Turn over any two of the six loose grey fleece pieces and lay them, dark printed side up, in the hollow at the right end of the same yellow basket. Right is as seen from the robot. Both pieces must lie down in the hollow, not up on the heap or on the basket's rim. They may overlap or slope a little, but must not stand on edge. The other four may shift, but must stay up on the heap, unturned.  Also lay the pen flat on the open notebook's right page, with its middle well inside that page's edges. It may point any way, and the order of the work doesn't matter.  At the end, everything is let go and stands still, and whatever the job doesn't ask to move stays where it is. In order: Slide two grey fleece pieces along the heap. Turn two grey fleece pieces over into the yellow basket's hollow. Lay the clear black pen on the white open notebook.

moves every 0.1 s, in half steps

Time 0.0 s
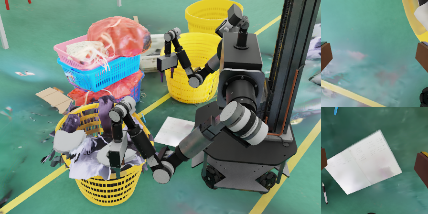C535 R516798756498600500579501562074e561792743 L462780526500600501514499599074e508773519

L489468512500496500460
L479438523500492500460
L470444532502476502460
L467462537502458502461
L465472541502448502477
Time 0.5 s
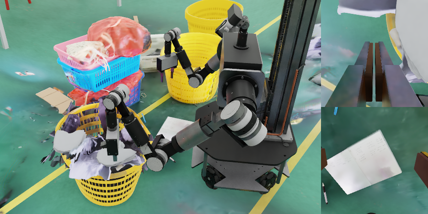C535 R516798756498600500579501562074e561792743 L455769534499600502489498599001e501764529

L463478543502442502500
L463482543504438501500
L463484543504438501500
L463484543504438499500
L463482543504438499500
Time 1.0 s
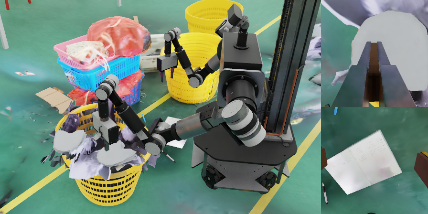C535 R516798756498600500579501562074e561792743 L445765545497600504434495575000e499756543

L481488525502466502500e494482515
L497496506e497500490
hold
hold
hold
L489518540498504498500
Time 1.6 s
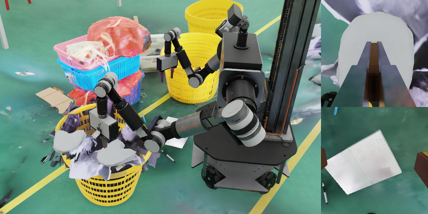C535 R516798756498600500579501562074e561792743 L443764549496600504428495569000e499754545

L479534582496508497500
L478538594495510495500
L478538594495510495500e500488518
L481540583497510496500e497492504
L483544569497508496500
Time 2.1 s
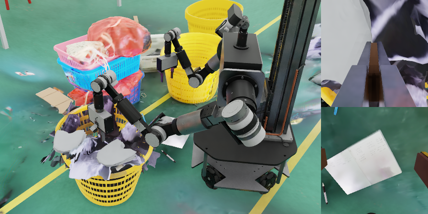C535 R516798756498600500579501562074e561792743 L437775572500600500434500575000e500752551

L491552540
L500556512
L502542502e500524468
L502522500e493514463
L504510487
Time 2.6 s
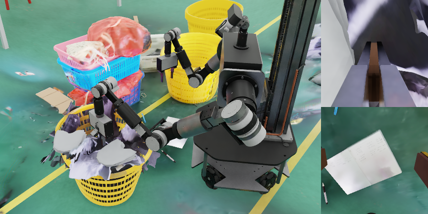C535 R516798756498600500579501562074e561792743 L437785575501600500435500576000e501756548

L510502485
L521500475
L530498466e505528461
L535500457e506534451
L541502448
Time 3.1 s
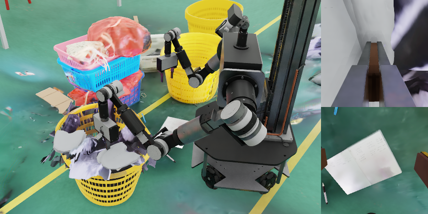C535 R516798756498600500579501562074e561792743 L444785566501600500435500576000e502762541

L529502464
L515502480
L505480493
L497460504e479474493
L501448496512502513500e489494477
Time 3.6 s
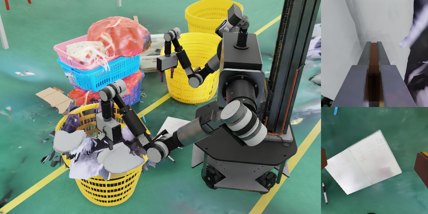C535 R516798756498600500579501562074e561792743 L447779563499600502435498576000e502764537

L509440481525502523500
L522458455527506523500
L529474432527512519500
L534482421524514517500
L535486415524514517500
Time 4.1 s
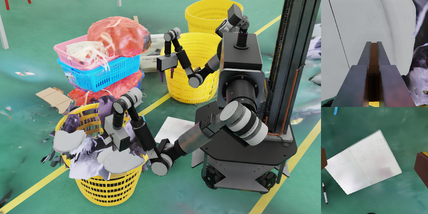C535 R516798756498600500579501562074e561792743 L454770547482594528446467577000e507771528

L537486414524514517500
L537486416524512517500
L537486414524512517500
L534484421526512515500e478460563
L517488461515508508500e485478508
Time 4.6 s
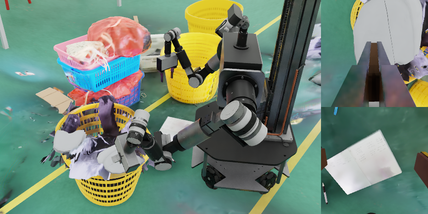C535 R516798756498600500579501562074e561792743 L464766526474583550462444573000e508771533

L503496490
hold
hold
L506524503524500513540
L513548506550500526540
L515556510556498529528
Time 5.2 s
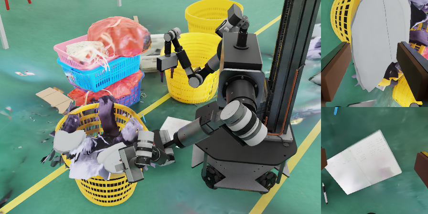C535 R516798756498600500579501562074e561792743 L465772526464564568471423557042e512772540

L517556508554498527506e551544517
L519558506556500527500e552544509
L519558504556500527500
L510544513541500519500
L503532520528500512500
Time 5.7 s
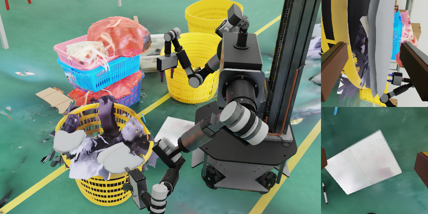C535 R516798756498600500579501562074e561792743 L469785529455518587492402516046e523781544

L494514527513500506500
L486502532
L483498537
L483498537
L491500521
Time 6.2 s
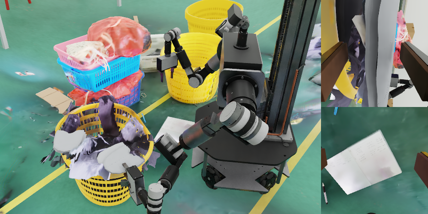C535 R516798756498600500579501562074e561792743 L465786537454514588494401513046e525780550

L497500504
hold
hold
hold
L502498502502500500464
L502498502502500500464
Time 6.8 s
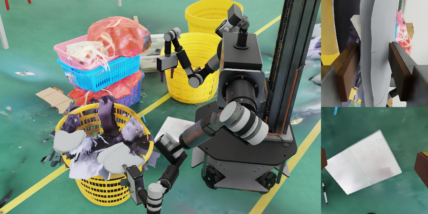C535 R516798756498600500579501562074e561792743 L465786538454513588494401512022e525780551

L500496500500500500485
L500494500500500500492
L500494500500500500493
L500494500500500500493
L500496500500500500494
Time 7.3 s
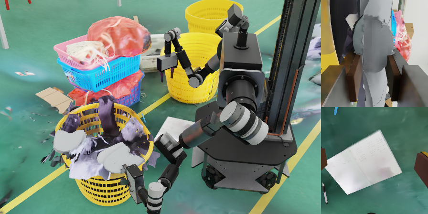C535 R516798756498600500579501562074e561792743 L465785538454514588494401512016e524779551

L500498500500500500504
hold
hold
L494458513491500495506
L487418526483498490500
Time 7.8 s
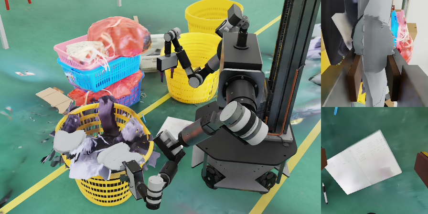C535 R516798756498600500579501562074e561792743 L464779540455519587491402517016e522776552

L478408531480502499500
L474416534478506505500
L465430541474514518500
L456442546470522532500
L450456549467528543500
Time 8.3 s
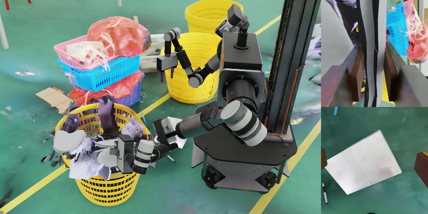C535 R516798756498600500579501562074e561792743 L454759551461534586511409541014e515767556

L447464554466532549500
L443466554464534551500
L443466554464534551500
L447470558463532551500e485512452
L450474561462532549500e487514445
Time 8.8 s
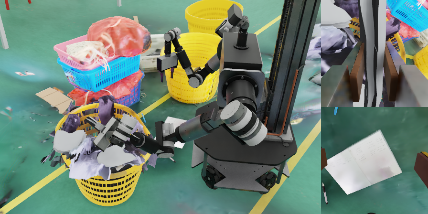C535 R516798756498600500579501562074e561792743 L439750566468545583565446554014e511769548

L455490573460532550500
L460496578463528551500
L468508593461526552500
L475518602456524550500e504522471
L480524608456524550506e503522463
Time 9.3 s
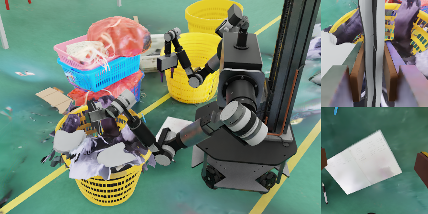C535 R516798756498600500579501562074e561792743 L429750591461559571590507543013e510771542

L482530605456524550500
L482530607458522550500
L480530610460522550500e491500481
L481540599465522541500e484494472
L477550588467520537500
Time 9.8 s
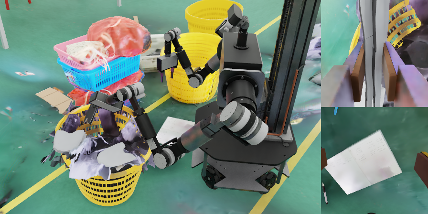C535 R516798756498600500579501562074e561792743 L422759620446561558580558512013e509772538

L475558586470520532500
L474564580473520528500e485488496
L474568576477518525500e483484494
L473570572477518525500
L473572572477518523500
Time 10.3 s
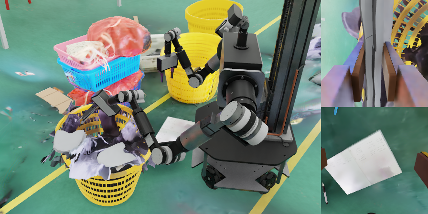C535 R516798756498600500579501562074e561792743 L415777642441559554562577483013e507769541

L474572574477518523500
L474568574477518523500e484466532
L474570574477518523500e486460542
L485536536487508512500
L499508506
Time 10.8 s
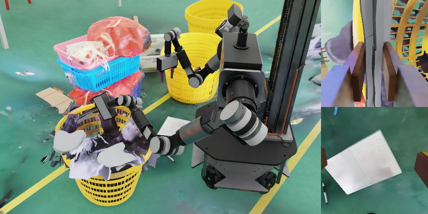C535 R516798756498600500579501562074e561792743 L409791657437558552545582463012e505763550

hold
hold
hold
hold
hold
L500534500
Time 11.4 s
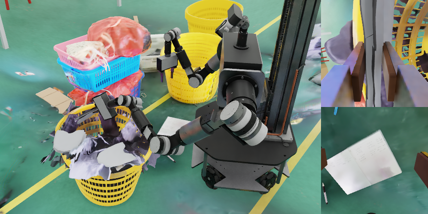C535 R516798756498600500579501562074e561792743 L409793657437558552545582464012e505763549

L502570498
L509578493
L513574490
L520562483496500497500
L525550478493500493500
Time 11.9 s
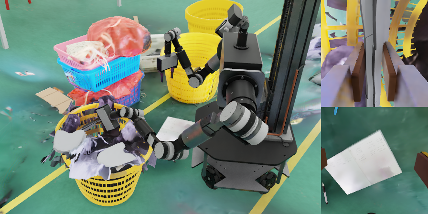C535 R516798756498600500579501562074e561792743 L412810654438560551546580462012e510770549

L522542483493502491500
L516542486490500489500
L513540488490500489500
L513536490491500491500
L507520493495500495500
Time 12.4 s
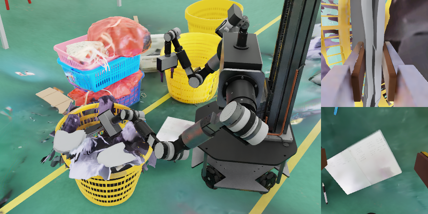C535 R516798756498600500579501562074e561792743 L417821651444569546553572456012e510770548

L502504500
hold
hold
hold
L500500500500500500522
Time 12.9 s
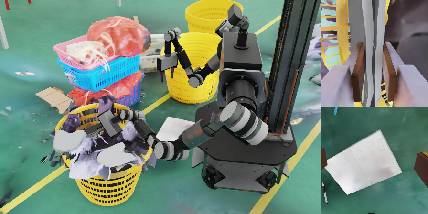C535 R516798756498600500579501562074e561792743 L417821651445569546553572456020e510770548

L500500500500500500522
L500500500500500500507
hold
hold
hold
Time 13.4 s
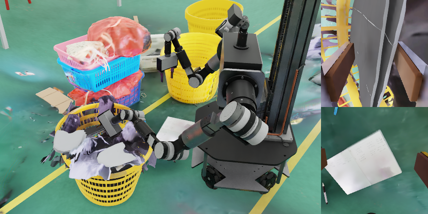C535 R516798756498600500579501562074e561792743 L417821651445569546553572456034e510770548

L504496497
L507494493
L520486483
L529476476
L531474474
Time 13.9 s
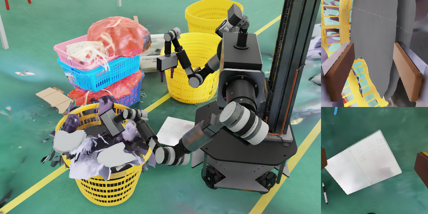C535 R516798756498600500579501562074e561792743 L421817647445569546553572456034e511773543

L531474474
L529454476e514522482
L526436480e511514488
L522424485
L520416483
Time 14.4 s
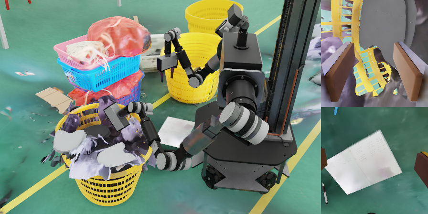C535 R516798756498600500579501562074e561792743 L429801641445569546554572456034e511776538

L520412483
L520410483
L509448493
L500486500
hold
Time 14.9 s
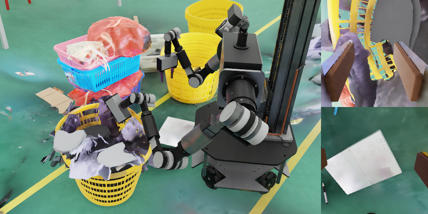C535 R516798756498600500579501562074e562793742 L432787639445569546553572456034e508773537

hold
R497504496e502500498
R488512483502500500500e503504492
R475526463504498497500e506506481
R466540444506496497500e510508472
R461550422506498497500e516512466
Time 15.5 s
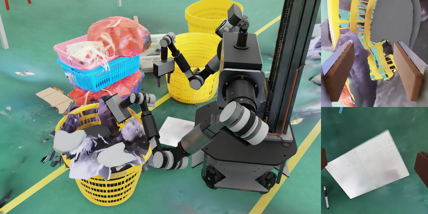C535 R509805747499600503578499563074e563794738 L432787639445569546553572456034e508773537

R460562400504498499500e519512459
R464570384504496499500e522514455
R472580365e522512453
R482586351e526512452
R497588341e528510452
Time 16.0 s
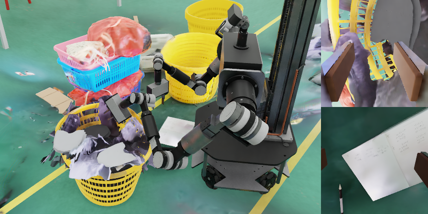C535 R501826711499600506577497563074e569797726 L432787639445569546553572456034e508773537

R513586341498500500500e528510454
R525586341496500501500e528508456
R537582352496502499500e527506458
R545572369496504499500e523504465
R547562385496504499500e520504469
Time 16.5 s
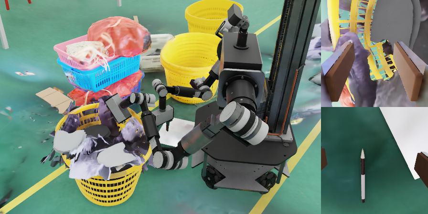C535 R509848672499600502579500561075e575799715 L432787639445569546553572456034e508773537

R542550408496504497500e517502474
R533536433e511500480
R521522463e507502491
R509508489e504502497
hold
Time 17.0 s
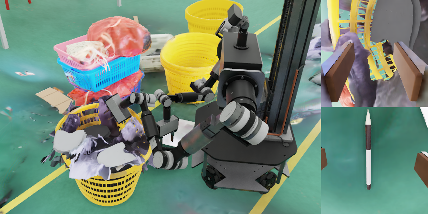C535 R515854660500600500580500560075e578799711 L432787639445569546553572456034e508773537

hold
hold
hold
R508530483500500500460
R514558466498496500460
R516564470500494500480
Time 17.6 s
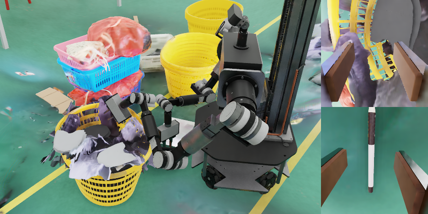C535 R516862655500600500579501561038e579799710 L432787639445569546553572456034e508773537

R515562476500496500493
R508552487e497502508
R504546497e490500513
R499528504
R500512502
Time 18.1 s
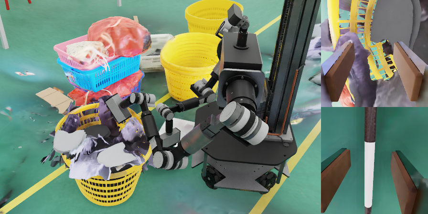C535 R518874653500600499578501562034e580800710 L432787639445569546553572456034e508773537

R500506500
hold
hold
hold
R500500500500500500467
R500500500500500500467
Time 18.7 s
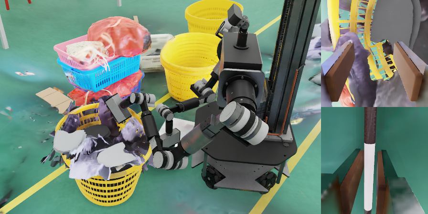C535 R518874653500600499578501562009e580800710 L432787639445569546553572456034e508773537

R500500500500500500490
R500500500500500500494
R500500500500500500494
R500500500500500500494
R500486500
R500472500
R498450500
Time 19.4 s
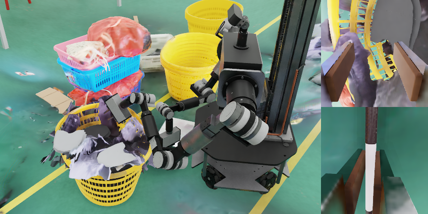C535 R518869653500600499578500562004e580800710 L432787639445569546553572456034e508773537

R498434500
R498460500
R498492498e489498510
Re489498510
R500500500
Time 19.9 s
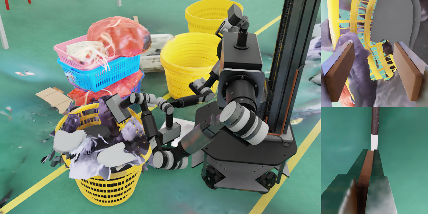C535 R518863653500600499578501562000e577799711 L432787639445569546553572456034e508773537

R500500500
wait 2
R500506502500498500528
R501512504502498500528
R501526504502498500512
R500538500
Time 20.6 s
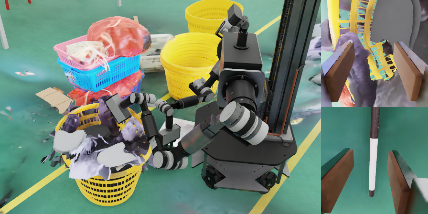C535 R517867653500600500577500563028e577799712 L432787639445569546553572456034e508773537

R502540502
R502538502e493500511
R502526500e490500513
R498516502
R500508502
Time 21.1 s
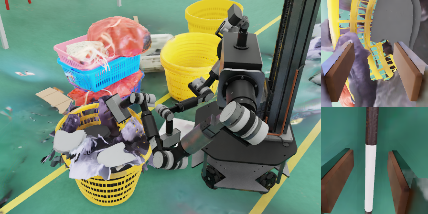C535 R518874653500600500577500563028e577799713 L432787639445569546553572456034e508773537

hold
hold
hold
R500502500
R500504500
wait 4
R500498500
R500496500
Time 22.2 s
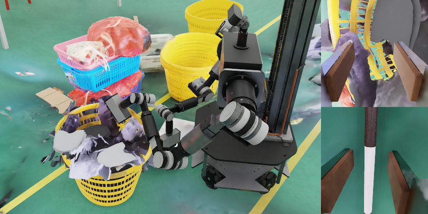C535 R518875653500600500577500563028e577799713 L432787639445569546553572456034e508773537

hold
hold
R500500500500500500472
R500500500500500500472
R500500502500500500493
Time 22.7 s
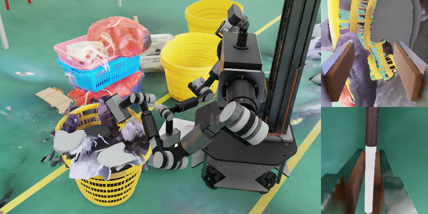C535 R518874653500600500577500563008e577799713 L432787639445569546553572456034e508773537

R500500500500500500494
R500500500500500500494
hold
R500486500
R500472500
R498450500
R498434500
R498462498
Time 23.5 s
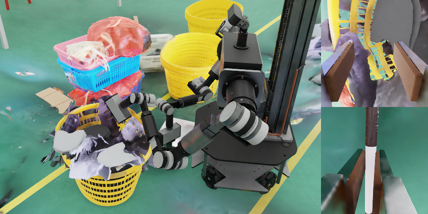C535 R518864653500600500577500564007e576799714 L432787639445569546553572456034e508773537

R498492498
Re493498507
Re493498507
hold
hold
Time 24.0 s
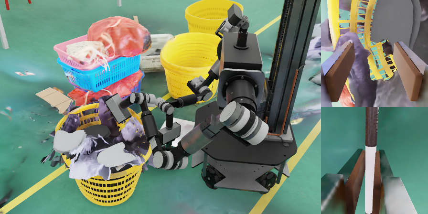C535 R518863653500600500577500563007e575799714 L432787639445569546553572456034e508773537

hold
hold
R501498504e504502503
R502496516494498499494e519510508
R505496536490496497494e542518514
R506496562488498498494e559524520
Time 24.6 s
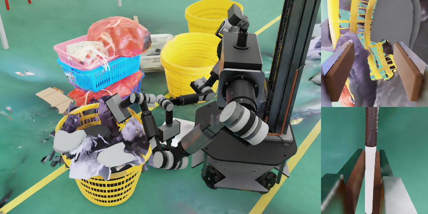C535 R518862659501600495576503565007e581801717 L432787639445569546553572456034e508773537

R508498592488500500494e574526526
R515504623492500501494e585524529
R523510656e593522532
R536512681500504500494e593516534
R548512691506506501494e593512534
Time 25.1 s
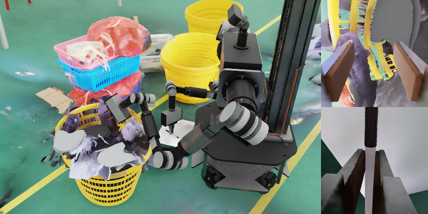C535 R524863699499600491576506565007e603807724 L432787639445569546553572456034e508773537

R557508684512504500494e583506531
R563504667512504498494e572502529
R556500630512504498494e556500523
R536500576508502499494e534498514
R514500526e513500504
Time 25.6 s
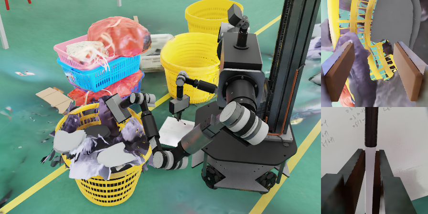C535 R536864732500600500577500563007e618807730 L432787639445569546553572456034e508773537

hold
hold
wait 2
R498520500
R498540500
R502536498
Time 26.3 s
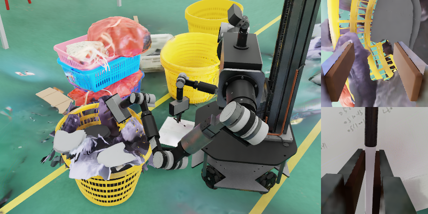C535 R536869733500600500577500563007e619807730 L432787639445569546553572456034e508773537

R502528498
R502520500
R502512500
R500506500
hold
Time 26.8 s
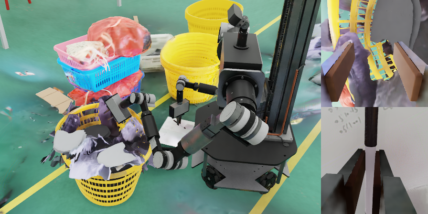C535 R536873732500600500577500563007e620807730 L432787639445569546553572456034e508773537

hold
hold
R500500498500500502526
R502500498500500502526
R502500500500500500511
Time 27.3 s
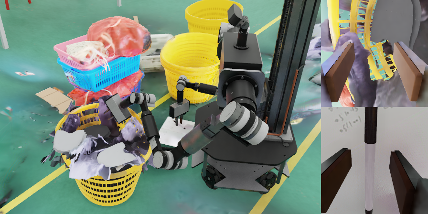C535 R536873732499600500577500563032e620807730 L432787639445569546553572456034e508773537

R500498500
R500476500
R500456500
R498430500
R498406500
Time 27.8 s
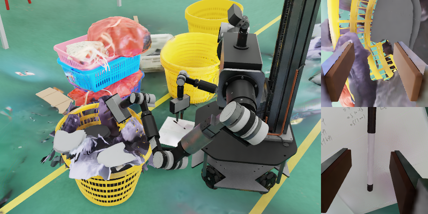C535 R537861732500600500577500563032e618807730 L432787639445569546553572456034e508773537

R496400501
R496400501
R496442501
R496486501
hold
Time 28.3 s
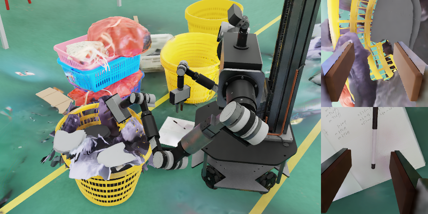C535 R536845732499600500577500563032e612807731 L432787639445569546553572456034e508773537

hold
hold
hold
hold
hold
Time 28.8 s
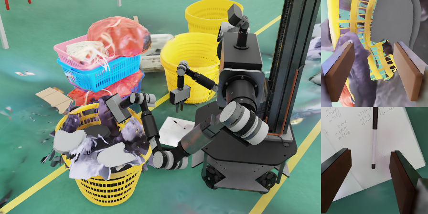C535 R536845732499600500577500563032e612807731 L432787639445569546553572456034e508773537

hold
hold
hold
hold
hold
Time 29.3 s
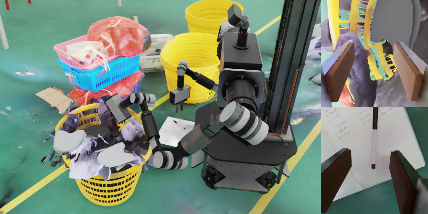C535 R536845732499600500577500563032e612807731 L432787639445569546553572456034e508773537

done
